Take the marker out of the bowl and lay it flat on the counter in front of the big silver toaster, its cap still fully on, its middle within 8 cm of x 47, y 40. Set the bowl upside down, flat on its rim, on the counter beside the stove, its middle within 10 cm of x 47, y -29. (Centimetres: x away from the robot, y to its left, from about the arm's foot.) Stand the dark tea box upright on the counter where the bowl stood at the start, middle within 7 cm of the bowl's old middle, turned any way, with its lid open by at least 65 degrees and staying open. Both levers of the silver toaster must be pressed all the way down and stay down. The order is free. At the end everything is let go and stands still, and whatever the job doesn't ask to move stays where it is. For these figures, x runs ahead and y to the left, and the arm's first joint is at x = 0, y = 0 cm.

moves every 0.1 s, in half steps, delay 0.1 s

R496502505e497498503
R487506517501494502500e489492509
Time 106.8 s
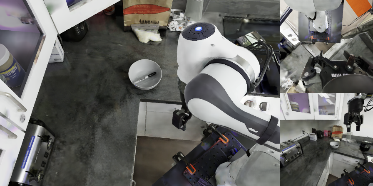C563 R546682316514597479426496433088e629615255

R472512536500486506500e475484522
R454520561501478511500e460474536
R438528588502470515500e440464553
R428538614501462517500e422458570
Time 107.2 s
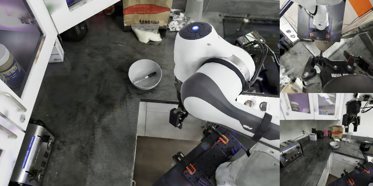C563 R542684319511597480431493428088e626613258

R418548638503456518500e405454586
R414560658505450518500e391456603
R410572671507446517500e383460617
R411586682510442516500e377470628
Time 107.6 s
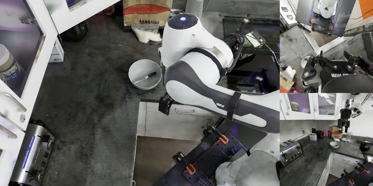C563 R530692336504599484449489415088e616608267

R416598688512438516500e375482637
R421610689512436514500e375496642
R432622690515434513500e379510645
R442628685517434512500e385522645
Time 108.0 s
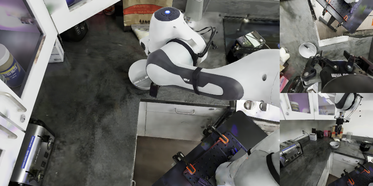C563 R519707361498600491477491403088e601605284

R450634677519436508500e392534641
R462632666519438506500e403544634
R470628652520442504500e414552624
R477620637518446503500e426554611
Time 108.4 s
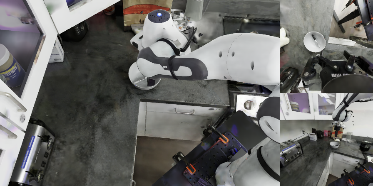C563 R513727384495600499508499400088e586609303

R483608618516452503500e439554598
R487590598515460500500e450550581
R492568581515468500500e464542562
R494542561510476501500e476530543
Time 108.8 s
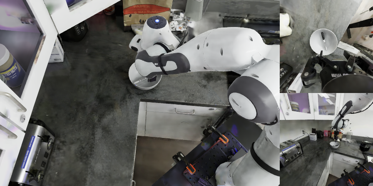C563 R511744398493600504530506405088e578616316

R495518543508484500500e486518525
R495502530506490500500
R496494522504494501500
R496492520
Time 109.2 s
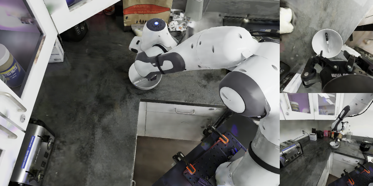C563 R511749402493600506537508407088e575619320

R499494516
R499494516
R500496515
R501498511
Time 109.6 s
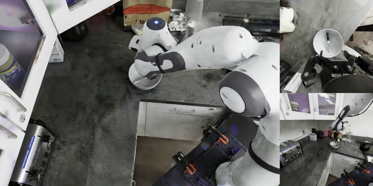C563 R510748403492599506538509408088e575619320

R502502507
hold
hold
hold
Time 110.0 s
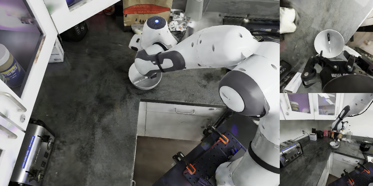C563 R511748405492599507538509408088e575619321

hold
hold
hold
R498528506502494499460
R497558510502488499460
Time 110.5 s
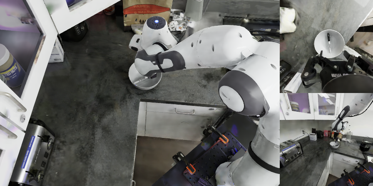C563 R511748405492599507539509408087e575620321

R497570511502486499460
R496588513501484498460
R495594517501482498468
R493574517500486500478
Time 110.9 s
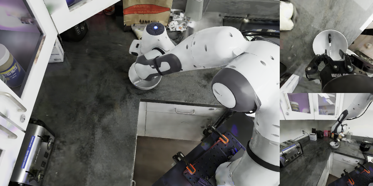C563 R511758406493599508545510411052e572623325

R492564514500490500487
R490554512499494502500
R489550509
R488550507
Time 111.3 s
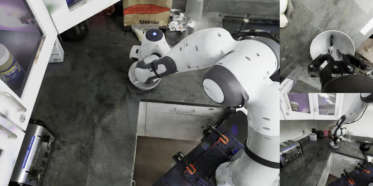C563 R511768408493599508550510414034e569629331

R490536505
R491522501
R491508501
R494500500
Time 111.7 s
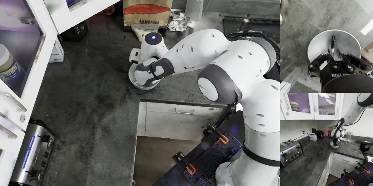C563 R510774408493599507550510414034e567632333

R494498500499500502466
R496498499499500502466
R497500497500500500469
R499500498500500500479
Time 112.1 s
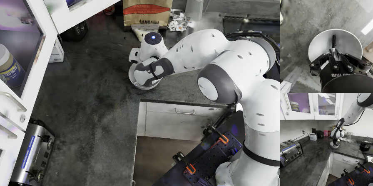C563 R510773409492599508550510414016e567633334

R499500498500500500489
R501500498500500500490
R501474498500500500490
R501446498500500500490
R500418494
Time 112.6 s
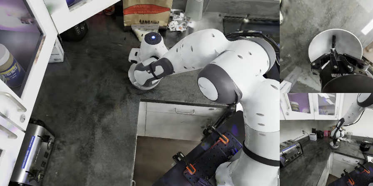C563 R509773409492599508550511414010e567632333

R503394484
R507382471
R509376457
R513410456
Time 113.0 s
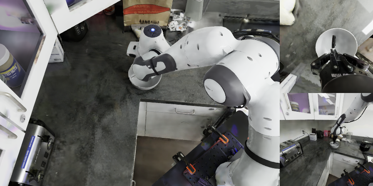C563 R507761410491599509551512415010e570627329

R517444459
R519476466495502496490
R519494470495504496490
R516498476495504496490
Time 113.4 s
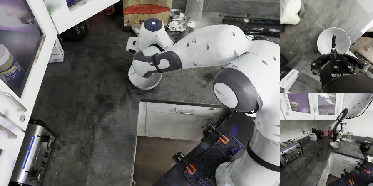C563 R507752407491599509551512415010e573622324

R512494481
R506490487
R502490494
R501492498
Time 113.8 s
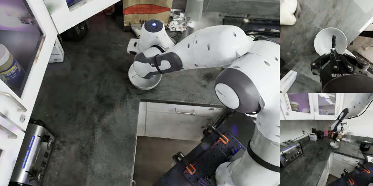C563 R509752405492599507550510414010e573621324

hold
hold
R501504502
R499504502
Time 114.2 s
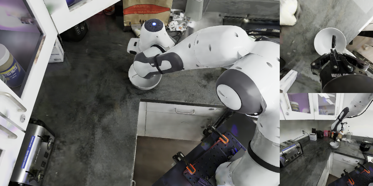C563 R509751404492599507550510414010e574621323

R498504501
R497502503
R497502503
R497502503
R497502503
R497502503
R482504478500504500490
R465504452500510500490
R451506429499516498490
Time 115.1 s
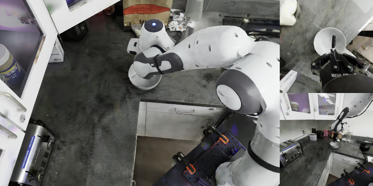C563 R508751403492599507549510413010e573621322

R462504440501512498490
R467500438501514498490
R471496439501516498490
R469494430502518499490
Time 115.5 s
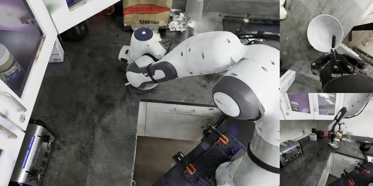C563 R500753393493600505543507410010e570621320

R479492446502512499490
R476492441503512497490
R472494439503514497490
R467494429503518497490
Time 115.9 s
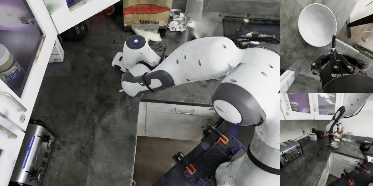C563 R494753383495600504536506407010e568620316

R477494445502512499490
R476494442502512499490
R474494440502514499490
R468494432503518497490
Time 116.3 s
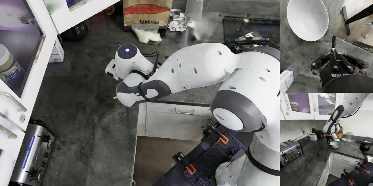C563 R488754374496600504529505405010e566619313

R476494447503512497490
R474494442501512496490
R472494439501514496490
R467494429501518496490
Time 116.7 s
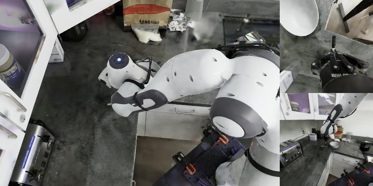C563 R482754364497600504522504403010e564619310

R477494445501512496490
R472494441501512496490
R470496441499514496490
R462496432499518496490
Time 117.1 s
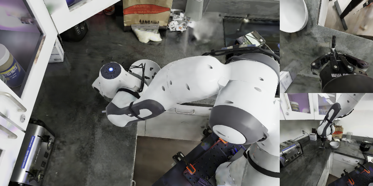C563 R477754354498600503515503401010e562619307

R470496449501512496490
R462498445501512496490
R459504444501514496490
R451508433499516496490
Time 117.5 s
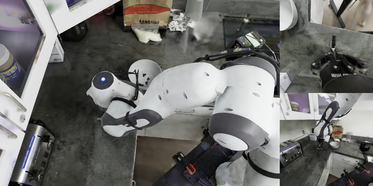C563 R472754344499600502507502400010e561619304

R461510450499512496490
R457518449499510496490
R455526449499512496490
R450532439499514496490
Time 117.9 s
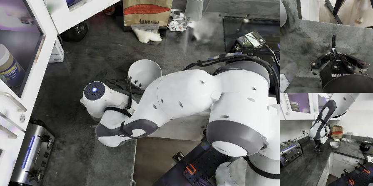C563 R467755335500600501501501400010e558620302

R458526454501510498490
R454532451501510498490
R453536450501510498490
R447542442501512498490
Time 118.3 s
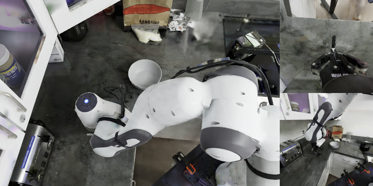C563 R462758326501600501495501400010e553623300

R455536455501508498490
R453544454501508498490
R451550454501510498490
R451550454500510500490
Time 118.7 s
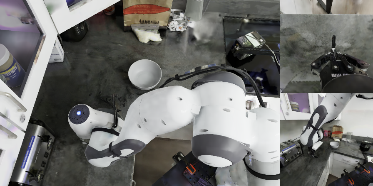C563 R457763317502600500490500401010e548627298

R459560464500506500490
R467568479
R475564494
R480556504
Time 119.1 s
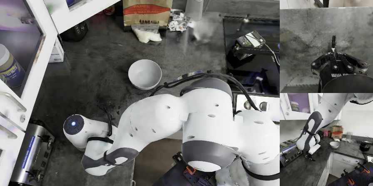C563 R454771311503600499487500401010e543631297

R481536507
R481520507
R483508507503502503520
R485504508503502503520
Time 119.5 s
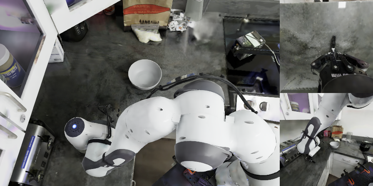C563 R453776311503600499487499401010e540635297

R486504506503500503520
R488506507501500502510
R486466504
R485424500501500504500
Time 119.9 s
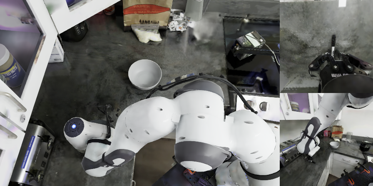C563 R452776312503600500486500401031e540635297

R463398483502500513470
R448382465503500518470
R434384449503500524473
R424394439504500528483
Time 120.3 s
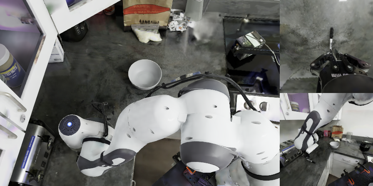C563 R444764310495600501486500401012e543632296

R417406437505498531493
R414414438505498533500
R411416442505500533500
R411416444505500533500
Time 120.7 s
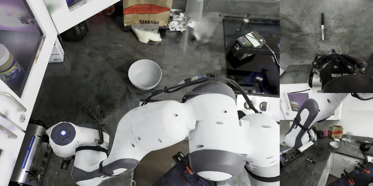C563 R430750301478597503486500401000e545628292

R409416447505500533500
R409414449507500533500
R439440467506500523500
R467464484503500511500
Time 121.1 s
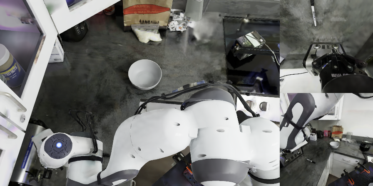C563 R416738292461592505486500401000e545628288

R488486498
R498496508
R500498508
R500500506
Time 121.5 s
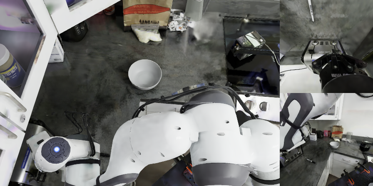C563 R413735290458591506486500401000e545628286

hold
hold
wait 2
R474496484
R449494470
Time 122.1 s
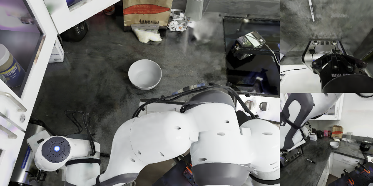C563 R413735291458591506486500401000e545628286

R428494455
R435510459
R449524470
R469544486
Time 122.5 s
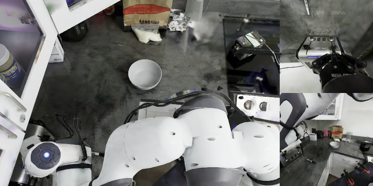C563 R405733285457590505487499401000e541632285

R482554499
R491564503
R493570502
R492572500
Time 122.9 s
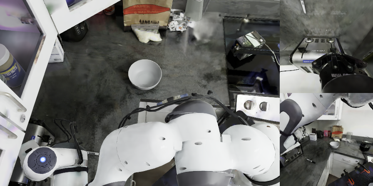C563 R403741285458591505487500401000e537637284

R494578498
R494568498
R494556498
R494544498
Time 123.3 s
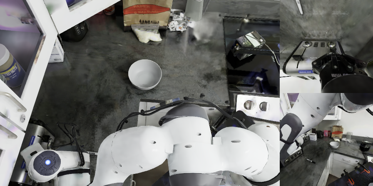C563 R403751285458591505487500401000e534642284

R494536498
R496526499
R501526498
R510484507
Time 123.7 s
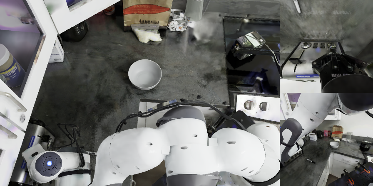C563 R402753285457590505487500401000e533643284

R518442516
R525414549
R532392581
R539404598
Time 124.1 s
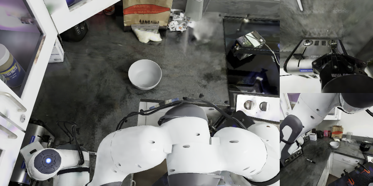C563 R401748288456590506486500401000e534641285

R541422600
R537440591
R536468580495498494500
R534484573494498494500
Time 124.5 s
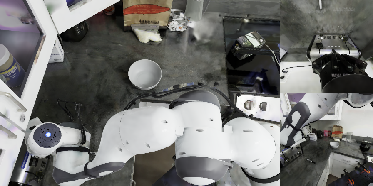C563 R403736306456589509485502401000e539635291

R532492573494496494500
R528496546494496494500
R523506526494496494500
R519514508494496494500
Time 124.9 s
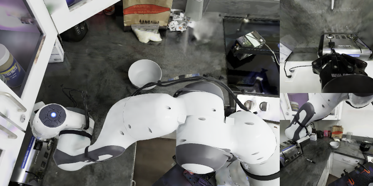C563 R405735319456589509485503401000e540635296

R517532493494496494500
R514548488493496496500
R512566487493498496500
R508576486494498498500
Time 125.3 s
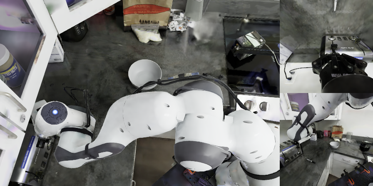C563 R406738320458590509485503401000e539636298

R505582489494498500500
R505584489
R505572491
R505560491
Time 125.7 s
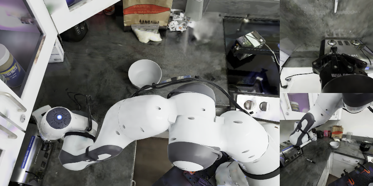C563 R406749320458590508485502401000e536640298

R504546493
R502538494
R502526494
R504526495
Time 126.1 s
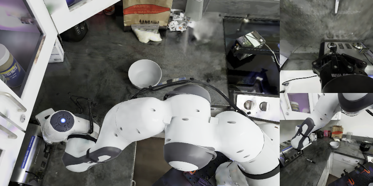C563 R406754319457590508485502401000e534643299

R517484491497498497540
R531442487497498497540
R562416469497498497540
R592394451497498497540
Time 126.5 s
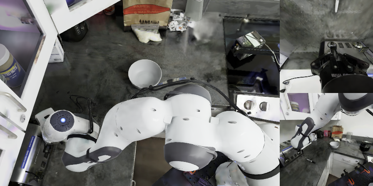C563 R406752319456590508486502401017e536641298

R622388435495498494540
R609416443496500493540
R619420444494502492540
R596452460494504492540
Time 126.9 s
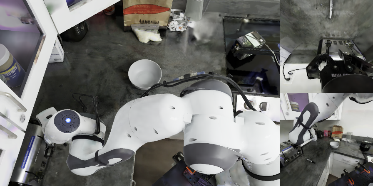C563 R414737313455589508488502401052e545630295

R575474475494504492531
R555490483495504494522
R541498489495504494513
R532502491495504494500
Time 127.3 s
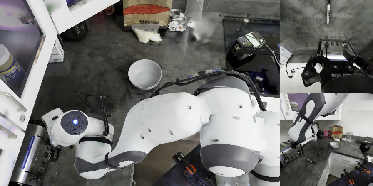C563 R421733310456590507487502401086e551623293

R526498491495504496500
R521496492
R516494495
R511494497
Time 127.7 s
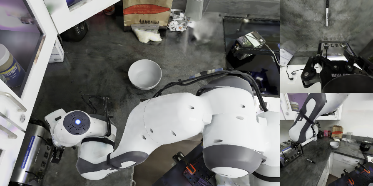C563 R424733309457590506486500401088e553622293

R504496499
hold
R498502501
R496504501
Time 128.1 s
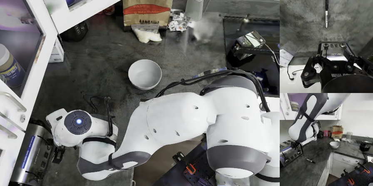C563 R425732309458591506485500401088e554621292

R496504501
R496504501
R496504501
R495504503
R495504503
R496504501
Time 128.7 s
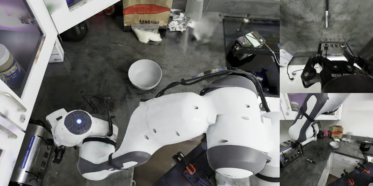C563 R425732309458591506486500401088e554621292

R495504503e496504501
R498508506501502498500e495504503
R502512513501506496500e494504505
R508518521500512494500e494506506
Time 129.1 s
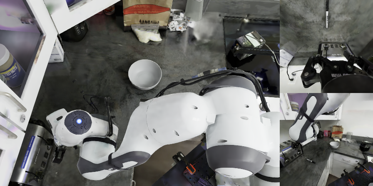C563 R426733309459591506486500401088e554621292

R516522530500518492500e493506510
R521528540502522488500e494508513
R529534550504528487500e493508517
R534538560505532485500e492510519
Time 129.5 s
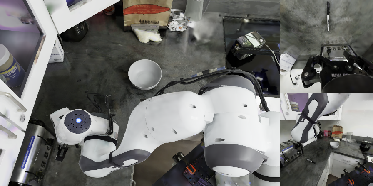C563 R429737313464593508479500402088e553622293

R539540570507536485500e490512520
R543544578507540483500e489512522
R549544586511544485500e489514524
R553544594513548485500e488514526
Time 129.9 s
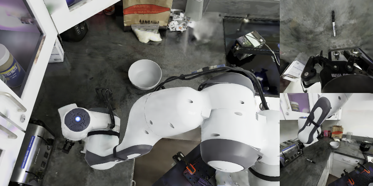C563 R436744322474595516463505407088e552623296

R557544601517552486500e487516528
R561542608521554487500e489516528
R563538615524556491500e489516530
R566534620527556494500e489518530
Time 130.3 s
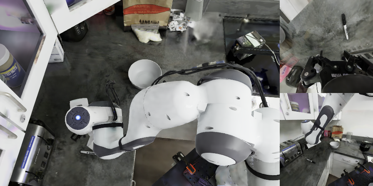C563 R447751336488595527443516420088e551624299

R568528625530556497500e491518531
R570522628534556498500e491518531
R571516630537556501500e491518531
R569512630540554506500e491518531
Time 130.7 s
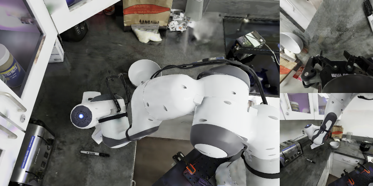C563 R459756354502591542424529441088e550626303

R567506631543552509500e491518531
R563500628545548511500e493518531
R560494627546544514500e493518529
R555490621545540518500e493518529
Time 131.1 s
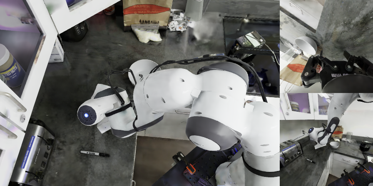C563 R472757373514581558412537469088e550628307

R550486616544538520500e494518527
R544482610544534522500e496518528
R538480601544528522500e496518526
R532480593542524521500e495516524
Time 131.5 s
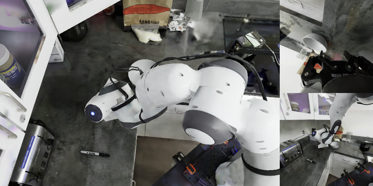C563 R482755390521568570406534495088e550630311

R526480585537520522500e496516522
R521480575533516521500e496514520
R514482565530512519500e499512518
R508484555526508516500e499512516
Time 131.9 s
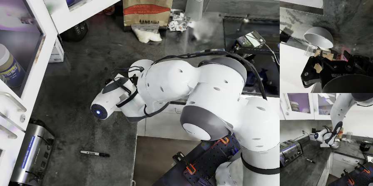C563 R489752401525557578404527511088e549631313

R504488543521506515500e498510514
R497492530515502511500e498508512
R492496520512500510500e497506510
R487498515508498509500
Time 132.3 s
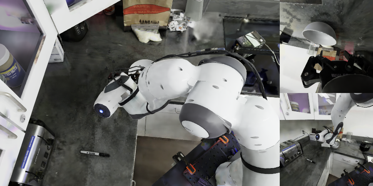C563 R491750407526552582404521517088e549632314

R486498510506498506500
R486498510505498506500
R486500510505496506500
R489502507503498505500
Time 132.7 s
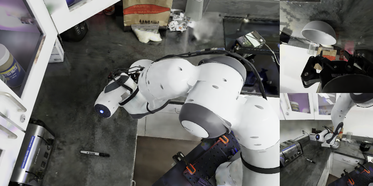C563 R491750407525550583403520517088e549632315

R493504504
R494504500
R496502499
hold
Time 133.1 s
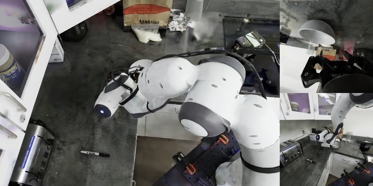C563 R490750408524550583403518517088e549633315

hold
hold
hold
R500510506500500500460
R500522515500500500460
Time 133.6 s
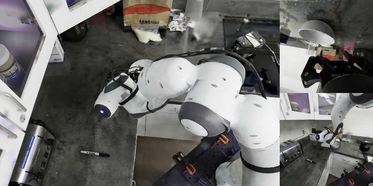C563 R490750408524550583403518517086e549633316

R499534523500500500460
R500544527500498500465
R498546527500498500475
R497546524500498500484
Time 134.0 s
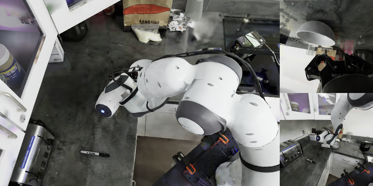C563 R490754411524549584403518517051e548636317

R496542522499500502494
R494540521
R494538521
R496538522
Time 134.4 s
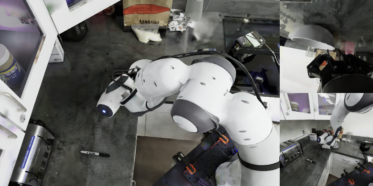C563 R491760413524549583403518518040e546640320

R495528517
R497518511
R495508509
R494502505
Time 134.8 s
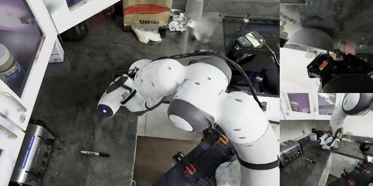C563 R491764415525549583403518518040e544643321

R494500505500496500460
R496500505500496500460
R499500504500498500463
R498500501500498500473
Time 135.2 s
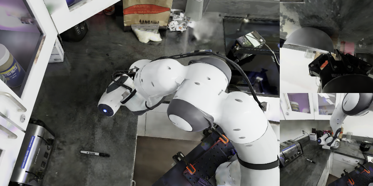C563 R490764415524550584403517517023e544643322

R499500498500500500482
R497500497500500500492
R499474496500500500495
R501446496500500500495
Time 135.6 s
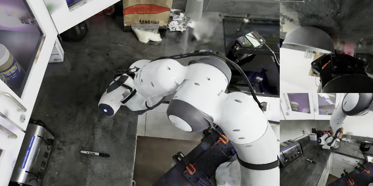C563 R490764415523550584403517516005e544643321

R509412490500502500495
R518384482
R533364466
R551354451495502494495
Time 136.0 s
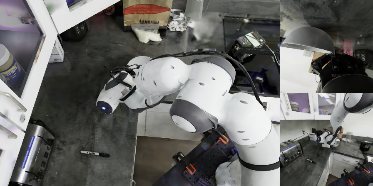C563 R488755416521549585402515516005e546639319

R550388453495502494495
R548426458496504493495
R543464467496504493495
R537486474496506493495
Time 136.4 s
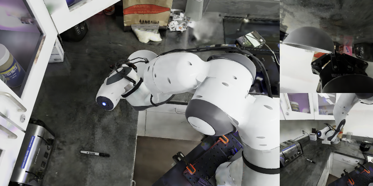C563 R490740413520549585402514515005e553629315

R531494480496506493495
R526492483498506493495
R519488485497504495495
R512486489
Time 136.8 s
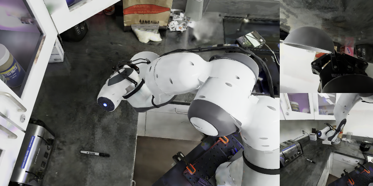C563 R493740411523550584403517516005e554627314

R508488494
R504492499
hold
R501504504
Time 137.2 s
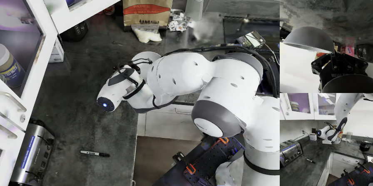C563 R494738410524550583403518517005e556626313

R499506504
R499506504
R497506503
R495506503
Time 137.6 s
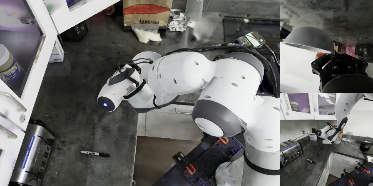C563 R494738410524550583403518517005e556626313

R495506503
R495504503
R495504503
R495504503
R495504503
R495502503
R495500503
R494500505
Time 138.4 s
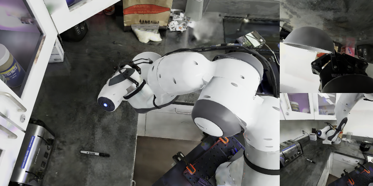C563 R494739410524550583403518517005e556626313

R495500503
R495500503
hold
hold
hold
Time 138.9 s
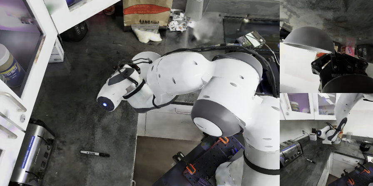C563 R494739410524550583403518517005e556626313

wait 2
R502500501501498498495e500500500
R508502500499498496495e502500501
R516504503499496489495e502500501
R528508504498494480495e503498503
R541510508496492474495e507498504
R554510508494490465495e509496505
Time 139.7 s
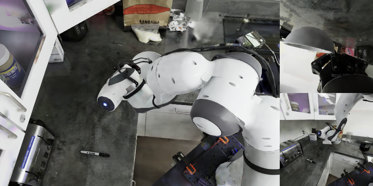C563 R495740411525550583404522515005e556627314

R566510510492488458495e511494505
R577510509492486452495e513494506
R585510509491486447495e515492507
R592510507488484442495e515492507
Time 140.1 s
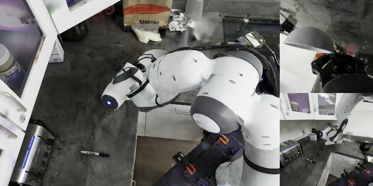C563 R502743413529550582409540508005e556627315

R596510506486482437495e517492507
R601510504482482434495e519492508
R606508503480480429495e519490508
R611508500478480427495e520490508
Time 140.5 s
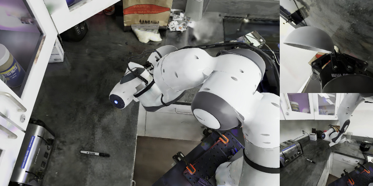C563 R515746414537547580424565497005e558627317

R614506497475478425495e520490508
R617506494471478422495e522490509
R617504492469478422495e522490509
R621502489468478421495e525488508
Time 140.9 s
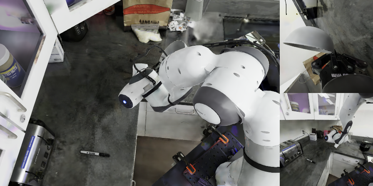C563 R531750415546543577454586479005e560627320

R619500486464478420495e525488508
R618496484461480421495e525488508
R617494481459480421495e525488506
R615492479459480423495e527486506
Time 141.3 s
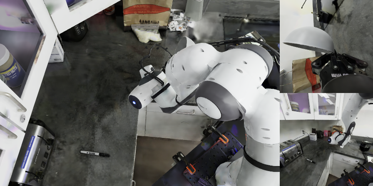C563 R548753414555539574492591458005e562627322

R614490476458480425495e527486506
R611488473456480426495e528486504
R607486472455482428495e529486502
R603482471455482430495e527486502
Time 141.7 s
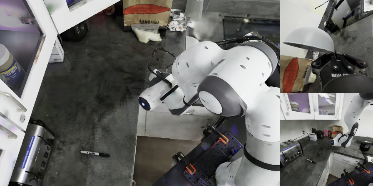C563 R564755411562534571528574439005e564627325

R599480471456484432495e527484500
R593480470457484437495e527484500
R588478470458486439495e528484498
R583478469459486444495e526484497
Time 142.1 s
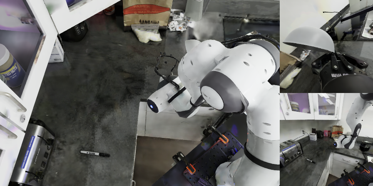C563 R578756408568530567553544427005e566627327

R578476469460488446495e526484496
R571474472463488451495e525482495
R564474474465490456495e525482495
R558474476470490460495e523482492
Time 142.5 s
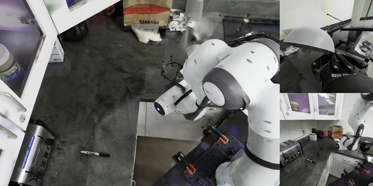C563 R589757404572526564564511424005e568627328

R553472478473490465495e523482492
R546472480478492470495e522482490
R539472483482494476495e520482489
R530472484487494481495e518482489
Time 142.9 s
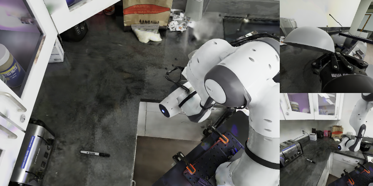C563 R595757401574524563566489426005e570627329

R520472489491494487495e517482486
R515470492499496491495e515482486
R510470495502496494495
R509470497
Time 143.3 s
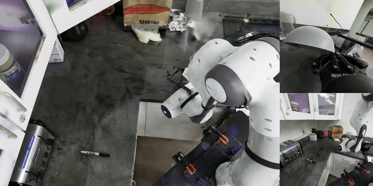C563 R598757400575523562566480428005e570627330

R507472496
R509472497
R507476496
R506482495
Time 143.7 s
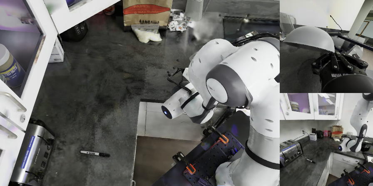C563 R598755400574521563567480428005e571626329

R503488497
R501496498
hold
R499504502
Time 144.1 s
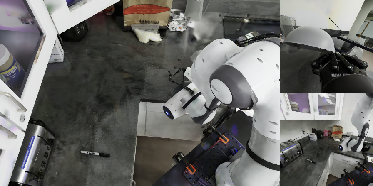C563 R599752399574521564567480429005e572624327

R499506502
R499506502
R499506502
R499506502
R499506502
R499506502
R499506502
R499524502
R499544504
R499558504
R496568505
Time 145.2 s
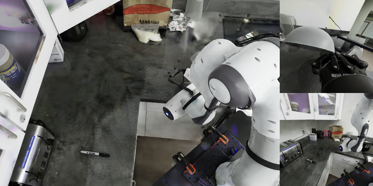C563 R599755399574521564567480429005e571626329

R496562505
R496554505
R498534508
R498518508
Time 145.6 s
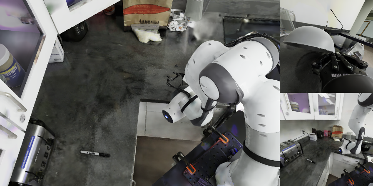C563 R599763399574521564567479429005e568632334

R496508505502500501514
R497508503499500502509
R497506503499500502509
R498506501
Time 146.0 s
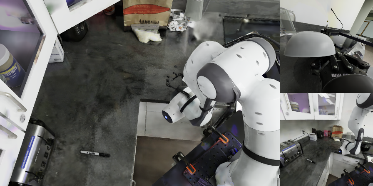C563 R599764399574521564567480429014e567634335

R498518501493500510506
R498528499487500517506
R500536500482502524500
R504534501480502525500
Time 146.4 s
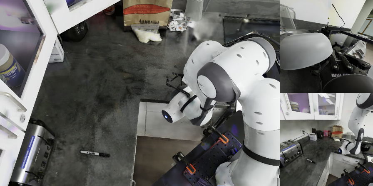C563 R598768399573526563568480430020e568634336

R504528501477502527500
R502524501475500526500
R497514491478500523500
R491504481482498518500
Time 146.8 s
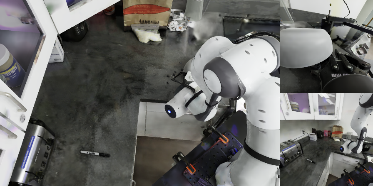C563 R598775400569541559570483430020e572632337

R487494469488498511500
R481486459492496506500
R478480449493496502540
R477472445493498502540
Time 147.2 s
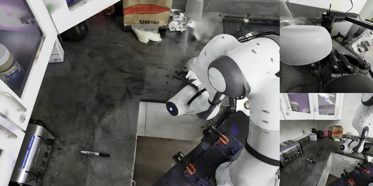C563 R597776398567547558571484431022e575630336

R479428446496500501540
R484384449496502501540
R489344455498502499540
R497364463498500499538
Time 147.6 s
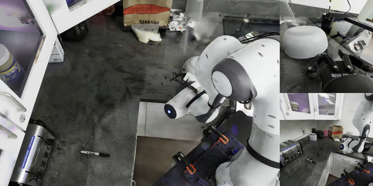C563 R593770393566549557571483432055e576625330

R502356461498500499529
R504354453496500499520
R502344451496500499511
R499332449
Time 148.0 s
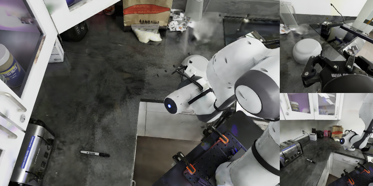C563 R591752392566548557571484432087e584614314

R499324448
R504368451
R509416457
R514462462
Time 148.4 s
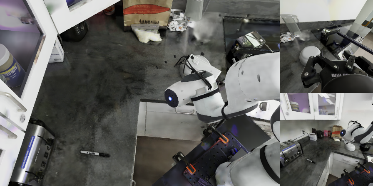C563 R590730389566548558572485432088e594606294

R512488468494502498500
R506498479
R501496490
R498494499
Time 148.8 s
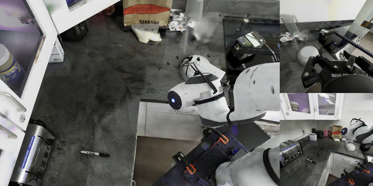C563 R591728385566549557571483432088e598605288

R497496503
R499496504
R499498504
R499500504
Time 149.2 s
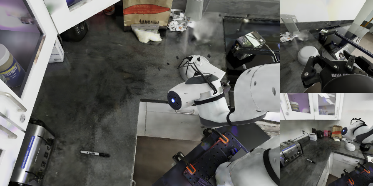C563 R591727385566549557571483432088e598605287

R499500504
R499500504
R499500504
R499500504
R499500504
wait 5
R522476530492504512500
R545450558486508525500
R564424584480512538500
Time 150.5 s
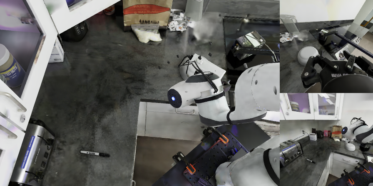C563 R592726386566551555571483431088e600605286

R575406596480512546500
R577400597481512549500
R575406596481510549500
R565428589483508543500
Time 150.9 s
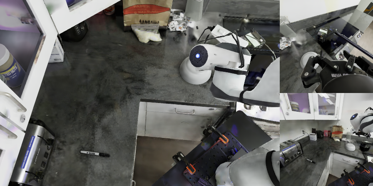C563 R604713400558569542567489427088e607605281

R556448584485506537500
R551464580486506533500
R531484562491504522500
R534494567490504520500
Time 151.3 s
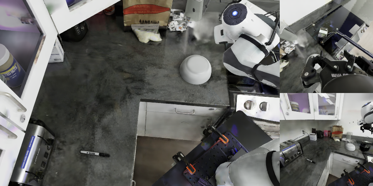C563 R615703410545583533565496424088e611606281

R537500572489504522500
R546498581487506528500
R540498569492504519500
R542502574490506518500
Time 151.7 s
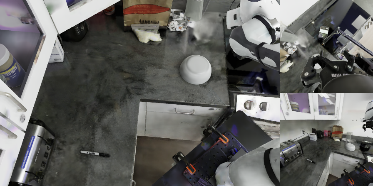C563 R621701418534590526562499422088e610606288

R544508576490506520500
R552512583487508523500
R546510568489506515500
R552512570487506515500
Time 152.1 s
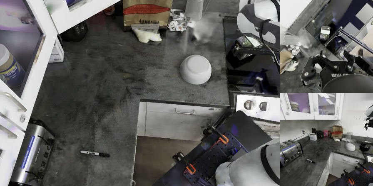C563 R628701426523595521560503420088e607607298

R552516570485506516500
R562518577483508520500
R555516565485508514500
R559528568485508514500
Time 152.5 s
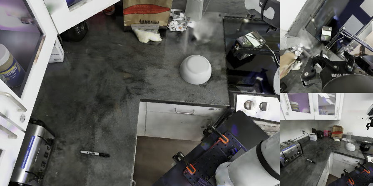C563 R634702434512598515556506418088e604610311

R556538569484508518500
R561546573483508522500
R553540560485506516500
R548558556485506514500
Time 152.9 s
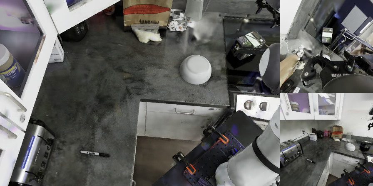C563 R642705442502600509553507415088e603616325

R538574553485506516500
R532576547487506517500
R530588538487506515500
R528598532487506515500
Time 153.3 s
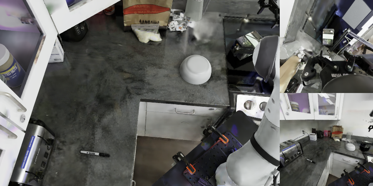C563 R647713448494600503550506414088e605625337

R520590523490506514500
R517594520490506514500
R516592517492506512500
R512586514493504510500
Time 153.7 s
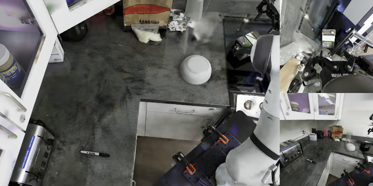C563 R649726451487599499548505412088e609633345

R512564510493504508500
R510556509494504506500e537538522
R508548509496504507500e538534518
R511544505496504507500
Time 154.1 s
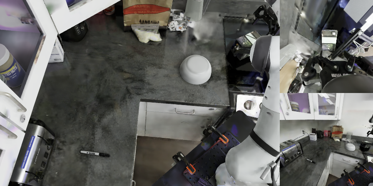C563 R649735452483599497547505412088e612639349

R518542501494506505500
R518538501493504502500
R514536502494504500500
R510534501494504500500
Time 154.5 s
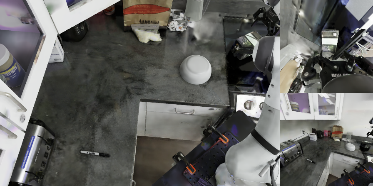C563 R650739453480598497546506412088e615642350

R508532500495504503500
R508532500495504503500
R511528499495504503500
R511522499495504503500e528516504
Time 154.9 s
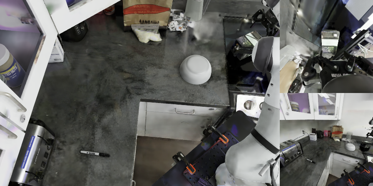C563 R650742453480598496546506412088e615644352

R509518499497504503500e527512502
R509514497496504501500
R514512496496506499500
R512510495495504496500
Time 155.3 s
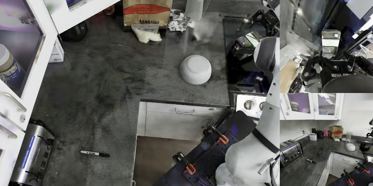C563 R650743454478597496546507412088e617645352

R510510495495504496500
R507510496494504498500
R507508498
R504506499
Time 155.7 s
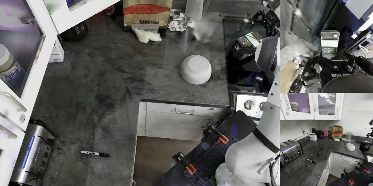C563 R651744453479598495545505411088e618645352

R502504501
hold
hold
hold
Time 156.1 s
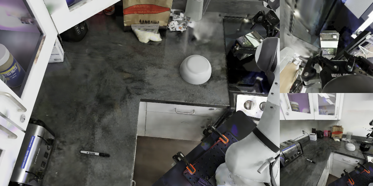C563 R652745453479598494544504410088e619646352

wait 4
R506522506
R511540512
R516552517
R515556519
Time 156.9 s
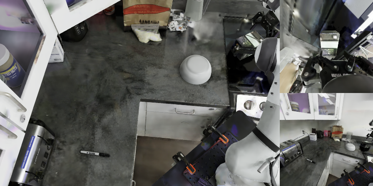C563 R652747453479597493545503411088e619648353

R513552521
R509542519506498500500
R506532521506498500500e517520505
R505524518506498500500e518514501
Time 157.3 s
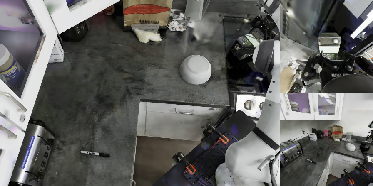C563 R653754454479597492545502411088e620653355

R507516517506498500500
R508516515506500500500
R509518513
R505522512
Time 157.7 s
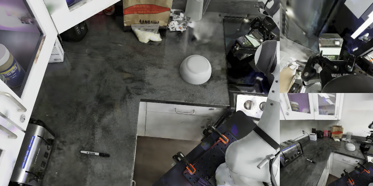C563 R653757455478597492545503411088e622654356

R505520512
R505516512
R505512512
R505512512
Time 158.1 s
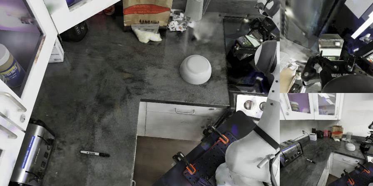C563 R653758455478597492545503411088e623655356

R505512512
R505512512
R504512507
R503512505
R504510501
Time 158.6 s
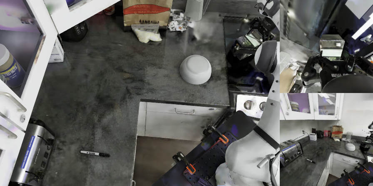C563 R653758456479598494545504411088e623655356

R502510499
R503510497
R503510497
R503510497
R503510497
R503510497
R503510497
R503510497
R502504501506500502500
R499500504511502505500
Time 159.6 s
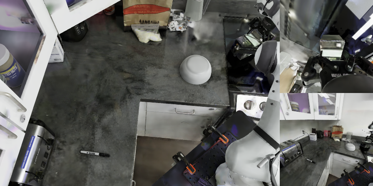C563 R654758457479598495545505411088e623655356

R493498502510502507500
R482496497508502507500
R482494490506500508500
R474494488503500505500e502470486
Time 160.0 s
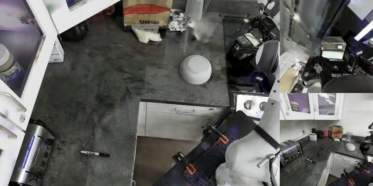C563 R654759459479598499545509411088e624655356

R471492485502500507500
R472492481
R476490476
R479490473
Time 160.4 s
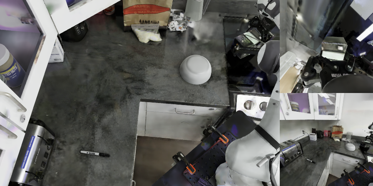C563 R653759461477597503544513411088e625655355

R479488473
R483490474
R487490479
R496490486
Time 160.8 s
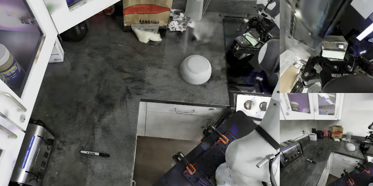C563 R651759459476597501544512411088e624653354

R500492492
R502496499
hold
R503506503
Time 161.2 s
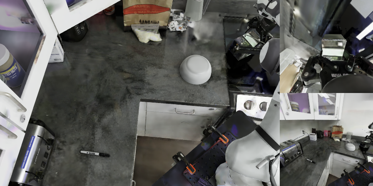C563 R650757457475597501544512411088e624650353

R503506503
R505506504
R505504506
R503504505
R503504505
R501504504
R501504504
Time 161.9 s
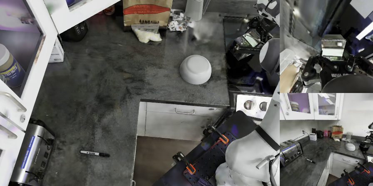C563 R650757457476597501544512411088e624650353

R501504504
R501502504
R503500505
R503500505
R501498504
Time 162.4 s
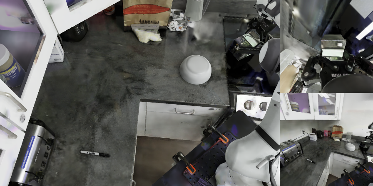C563 R650758457476597501544512411088e624651354

R495500503496498499500
R487502500494496498500
R484502499491494495500
R481502494487494494500
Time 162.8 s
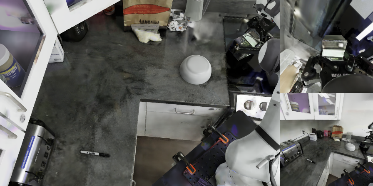C563 R650758458477597500545511412088e623651354

R485500493489496497500
R492500493492498498500
R499498491494500500500
R503498490
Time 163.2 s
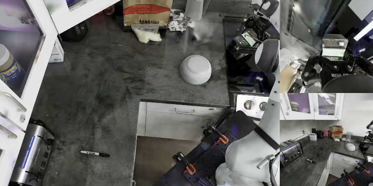C563 R647759459479598497548508412088e622653355

R503498490
R501496490
R500498492
R500498494
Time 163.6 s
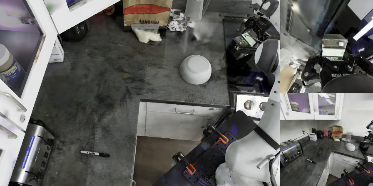C563 R648759458479598496547507412088e622653355

hold
hold
hold
hold
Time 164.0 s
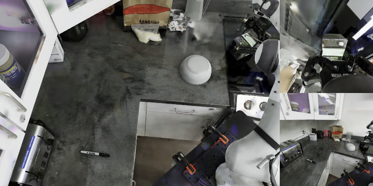C563 R648758457479598495547506412088e622653355

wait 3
R493502502498500499500
R489502503495500496500
R489502503495500496500
R490502505
R492502506
R496500505
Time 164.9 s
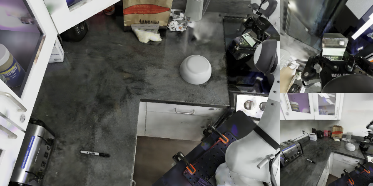C563 R647759457480598493547503412088e621654356

R497500503
R497500503
hold
hold
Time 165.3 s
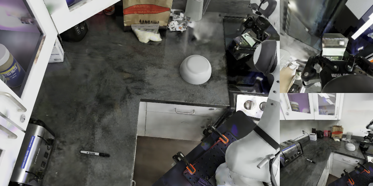C563 R647759457480598492547503412088e621655356

hold
hold
hold
hold
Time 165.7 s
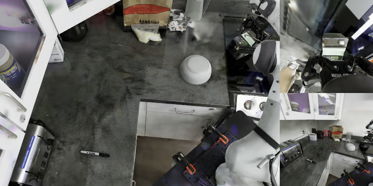C563 R646759458480598492547503412088e621655356

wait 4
R498500499498500499500
R498500499494500498500
hold
hold
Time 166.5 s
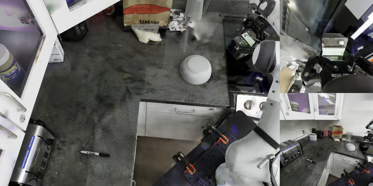C563 R646759457480598491547502412088e621655356

hold
hold
hold
hold
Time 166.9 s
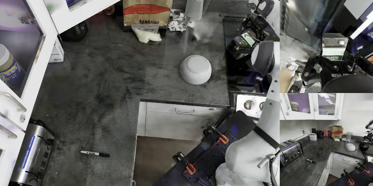C563 R646759458481598490547500412088e621656357

hold
hold
hold
R498500499
R498502499
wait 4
R498502499500500500472
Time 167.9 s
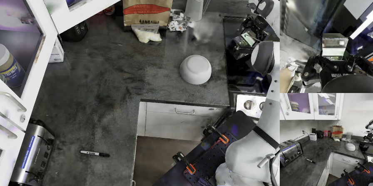C563 R646759458481598490547500412088e621657357

R498502499500500500472
R500502500500500500473
R500502500500500500474
R497496510500504500474
R495490517500508500490
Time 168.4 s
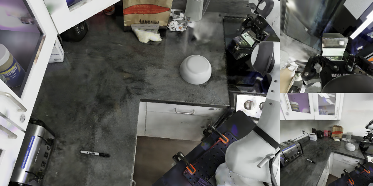C563 R646759458481598490547500412086e621657357

R486486533500516500490
R475482547502524501490
R463476552502528501490
R456474549501526502490
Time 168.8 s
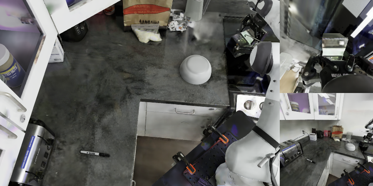C563 R645758461482598491540499408086e620659358

R456474543501524504490
R460474536503520505490
R466476529503516505490
R472478523503512505490
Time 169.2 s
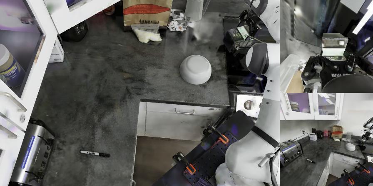C563 R639755466482598493530498404086e618661359

R475480520503510505490
R478482518503510505490
R478484516503510505490
R478482516502508507490
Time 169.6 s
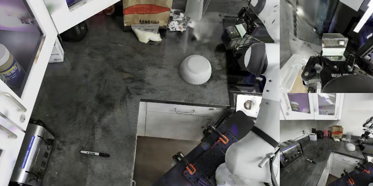C563 R636753468482598494525498403086e617661359

R481484515503508505490
R486486512503506505490
R489488509503504505490
R491490508503502505490
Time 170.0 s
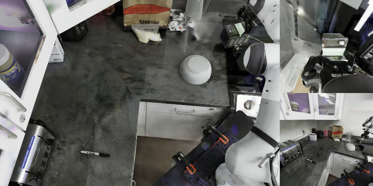C563 R634752469482598494522499402086e617661360

R493490508503502505490
R496492507
R499494504
hold
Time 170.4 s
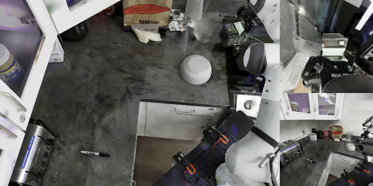C563 R633751470480598496521500402086e617661360

hold
hold
hold
R470498501
R441492501
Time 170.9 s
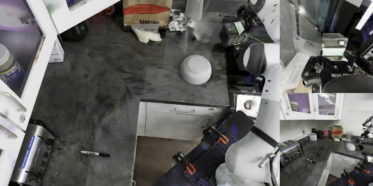C563 R633751470479598496521500402086e616661360

R418486502500502500490
R404482500
R403478496500506500490
R406476492500508500490
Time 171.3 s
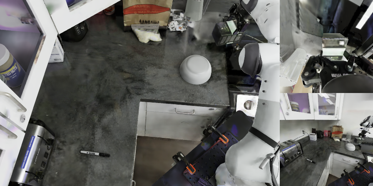C563 R621750472479598495522500402086e612660360

R409474489502508499490
R410476487502508499490
R410476485502508501490
R410478481502510501490
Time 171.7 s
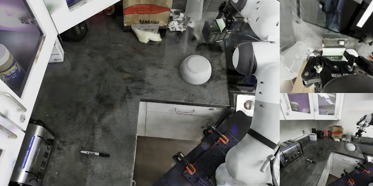C563 R607747472479598495520500402086e606657359

R408478478502512501490
R409480476502512501490
R407482470500512500490
R405482467502514501490
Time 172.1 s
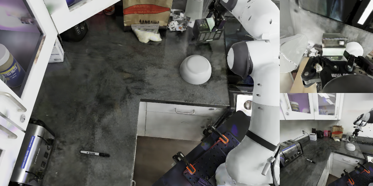C563 R593745472479598496517499401086e600653358

R405482463502516501490
R433486467502512501490
R435486459502514501490e488440465
R432488456502516501490e489438461
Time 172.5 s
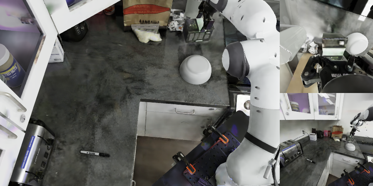C563 R580744470479598497512499401086e594649356

R423488449502518501490
R443488453501514498490
R440488448501514496490
R435488445501514496490
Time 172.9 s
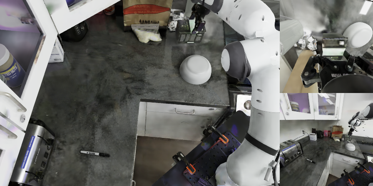C563 R569743467477597498504499400086e592645353

R426490440501516496490
R443492447501512496490
R440492442503512497490
R440494436503514497490
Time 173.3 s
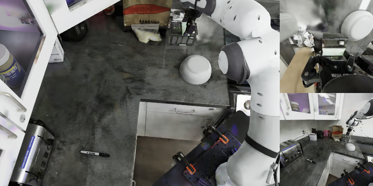C563 R558743462477597499498498400086e588641350

R432496427503516497490
R448494436503512497490
R446494429503510497490
R447496425503510497490
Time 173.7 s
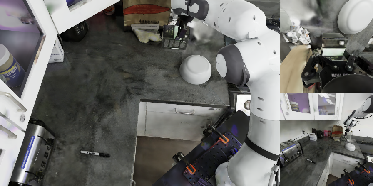C563 R549743456478598501491499400086e584637346

R442498417503512497490
R455496430503510497490
R454498423503508497490
R454498419502508499490
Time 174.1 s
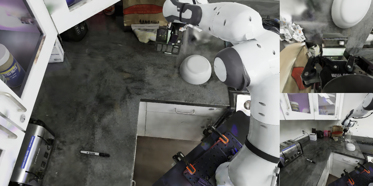C563 R540744449478598501486498401086e581633342

R448502411504510499490
R460498425504508499490
R455498420504508499490
R452498416504510499490
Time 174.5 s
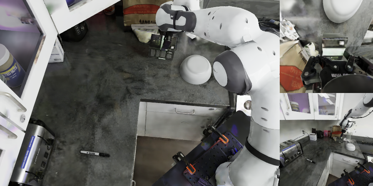C563 R532746442479598502482498402086e579630338

R444500410502510499490
R459498423502508499490
R455498421504508499490e506464458
R455498420504508499490
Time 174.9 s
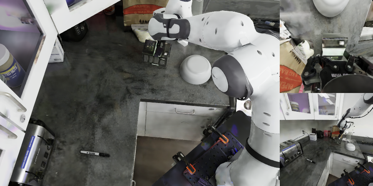C563 R524747433479598503478498403086e576628334

R450500411505508497490
R466498427506506495490
R463498424506506495490
R459498421506506495490
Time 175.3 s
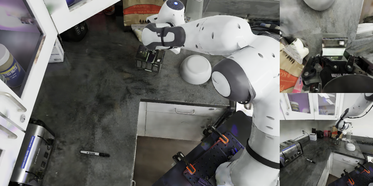C563 R515748425478598503473497404086e575626331

R455502415505508497490
R465498429505504497490
R472508435507504498490
R480514444507504496490
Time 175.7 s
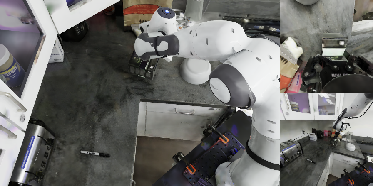C563 R508750417479598504469497405086e572625328

R485518447507504496490
R491512455506502495490
R496514465505500497490
R499518475505498497490
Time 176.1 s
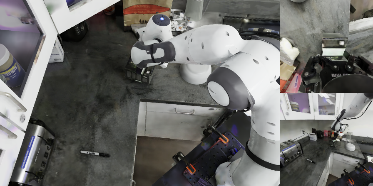C563 R504753412479598505466497406086e570625327

R502520480507498498490
R500524479507498498490
R498520479505498497490
R498518479
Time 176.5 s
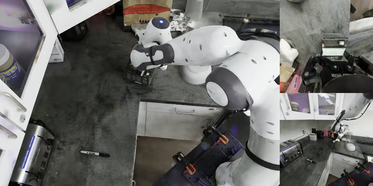C563 R504756411480598505465498406086e570626327

R498516480
R498516485506498500490
R498514485506498500490
R498510485506498500490
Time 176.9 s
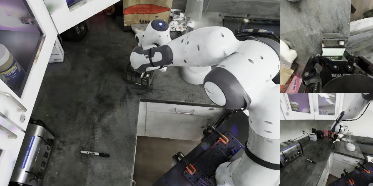C563 R504758411480598505465498406086e569627328

R499506483
R497502482
R497498482
R498498480
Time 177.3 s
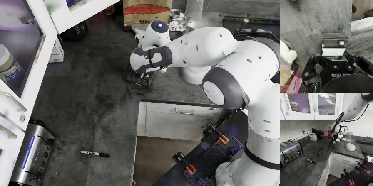C563 R504759411480598506465499406086e568627328

R501498482
R505496485
R509492492
R508492494
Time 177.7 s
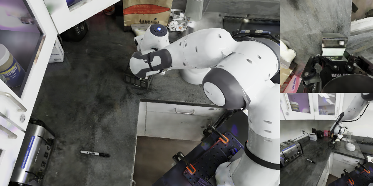C563 R503760409480598508466500406086e568627328

R506492500
R504494501
hold
hold
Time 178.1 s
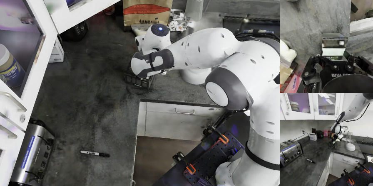C563 R504759409480598508466501406086e569626327

hold
R498504499
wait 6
R498506501
R498508501
R498512501
R498512501
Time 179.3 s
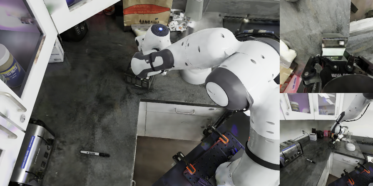C563 R504759409480598508466501406086e569626327

R497508503
R496506505
R496504505
R496504505
R496504505
R496504505
R496504505
R496504505
R496504505
R496504505
R496502505
R496502505
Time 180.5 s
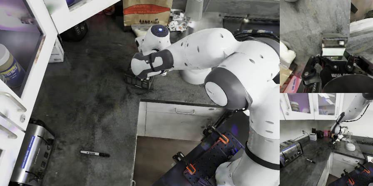C563 R504760408481598507466500406086e569626328

R497502503
hold
hold
hold
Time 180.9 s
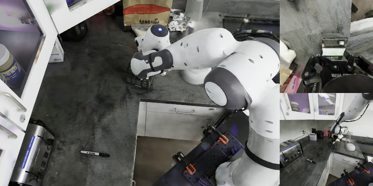C563 R504760409480598508466501406086e569626328

hold
R500506500
R500508500
R500508500
R500508500
R500508500
R500508500
R500508500
R500508500
R500508500
R500508500
R500508500
R500508500
R500508500
R500508500
R500508500
R500504500
R500500500
R500500500498500499514
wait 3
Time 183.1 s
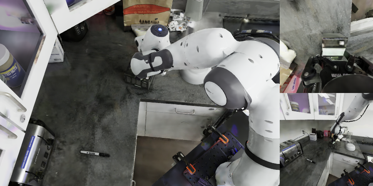C563 R504761409480598508466500406088e569627328

R501490498
R501482498
R501482498
R503484497
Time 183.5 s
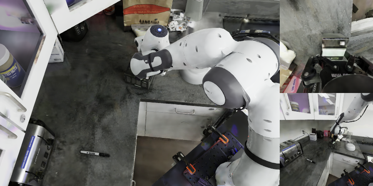C563 R503761410480598508466500406088e568627329

R504486495
R504486493
R504486493
R504486493
R504488493
R505488491
R505490491
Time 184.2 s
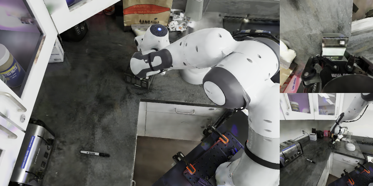C563 R503760410480598508466501406088e569627328

R506494494
R506498494
R506502495
R506504495
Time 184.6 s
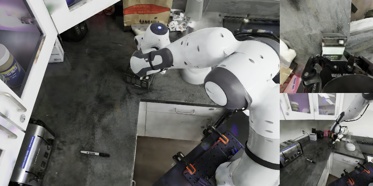C563 R503759410480598507466500406088e569626328

R504504495
hold
hold
hold
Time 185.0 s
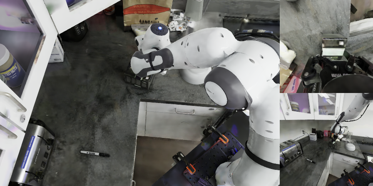C563 R504760409481598506466499406088e569626328

hold
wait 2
R498500501502500501472
R498500501502500501472
R499502502502500501473
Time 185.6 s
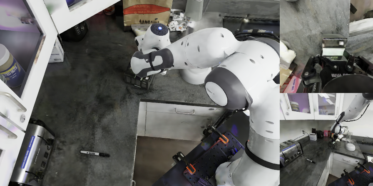C563 R504759409481598506466499406086e569626328

R499502504502500501474
R499490504486500506474
R499478502471500512490
R499470502459504517490
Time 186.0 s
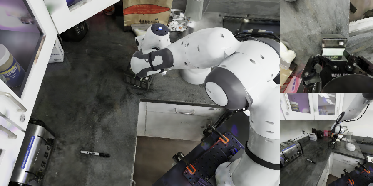C563 R504759408480598505465497406086e570626328

R500464508454510520490
R495466511456520522490
R490474512460526521490
R486484510462532522490
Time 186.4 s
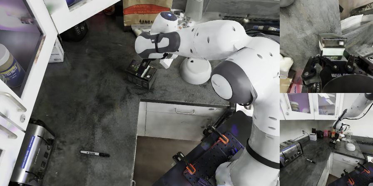C563 R506754408471595488459476412086e574626331

R484490510464536522490
R484492510463538524490
R486490510465540525490
R488488511465540527490
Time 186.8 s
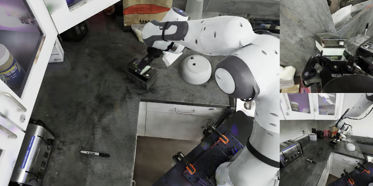C563 R506752408457588480447458426086e578627334

R491486510467540527490
R493486508468540530490
R496486505470540531490
R499486502471538533490
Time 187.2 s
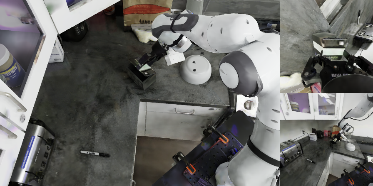C563 R506750410441578479440441446086e582628336

R502486499473538534490
R502484499476536537490
R505482497480536538490
R506480495482536538490
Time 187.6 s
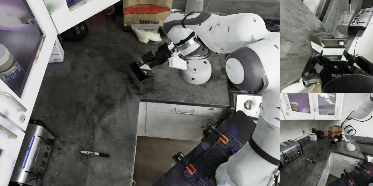C563 R507750410426566485441426467086e586628338

R506478495484536539490
R506476494488536540490
R509474492490538541490
R509474490492538541490
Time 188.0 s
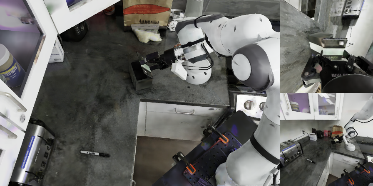C563 R508749411414550497450414485086e590627338

R512474489494538542490
R512478487495536543490
R512480489500538542490
R511484491502538542490
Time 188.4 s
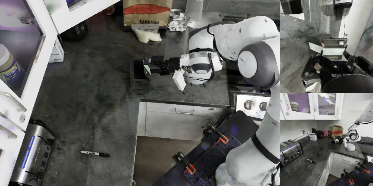C563 R510748409407534515466406497086e594627339

R509486492504538543490
R505488497505526533490
R501490502504516522490
R498490508502506513490
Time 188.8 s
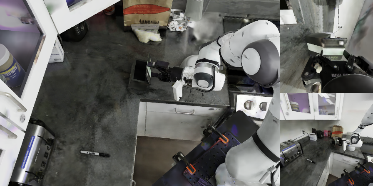C563 R512748407407518532481402501086e597628340

R493490510501502509490
R491488510502500507490
R491488510502500507490
R493490510502500507490e517510512
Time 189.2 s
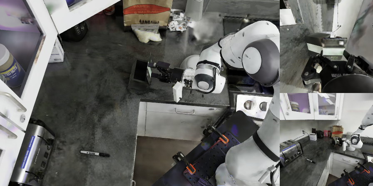C563 R513748406407516533483401501086e598629341

R495492511502502507490e515510511
R498496512
R499500510
R498500506
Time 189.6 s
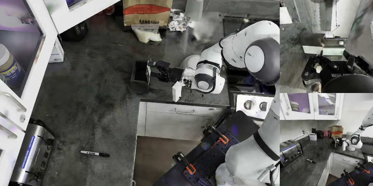C563 R512747407407513534486401501086e600630342

R496500501
R496498499
R497498497
hold
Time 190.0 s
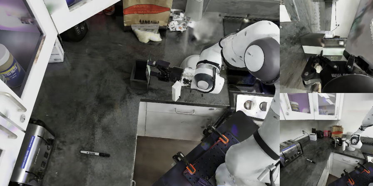C563 R512747408407513534487401500086e600631343

hold
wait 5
R501502496499498498514
hold
hold
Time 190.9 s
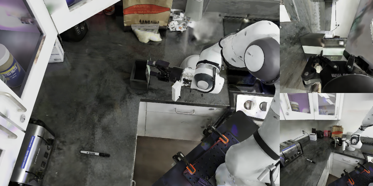C563 R512746408407512534487401500087e600631343

hold
R517498491
R536494486
R552464480
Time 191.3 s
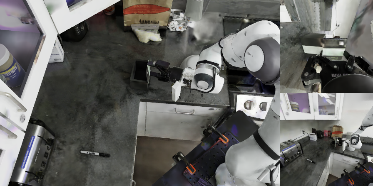C563 R512747408407513534486401500088e600630342

R566434476
R571394472
R572364470
R553388470
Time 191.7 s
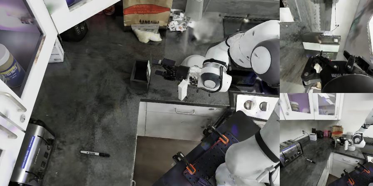C563 R519740407407514534485401500088e602625336

R534422471
R516460474
R509486478
R505496485496500505500
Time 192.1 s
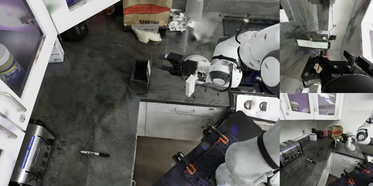C563 R524729405407515534483401499088e602616325

R503498490496500505500
R504494495
R504494499
R504494501
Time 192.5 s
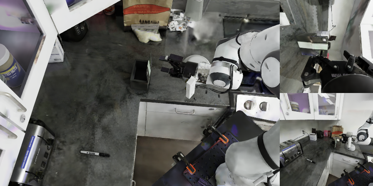C563 R524729403407514534485401500088e602616324

R502496501
hold
hold
hold
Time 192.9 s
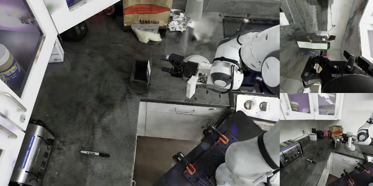C563 R525728403407514534486401501088e602616324

hold
hold
hold
hold
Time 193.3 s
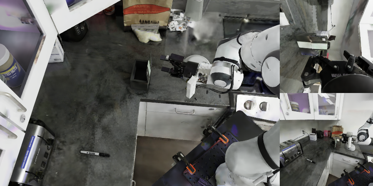C563 R525728403407514534486401501088e602616324

hold
hold
hold
hold
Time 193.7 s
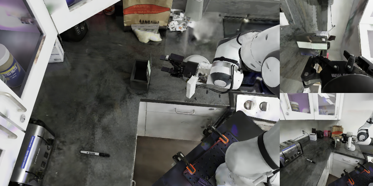C563 R525728403407514534486401500088e602616324

hold
hold
hold
hold
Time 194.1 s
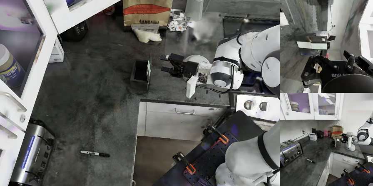C563 R525728403407514534486401500088e602616324

done
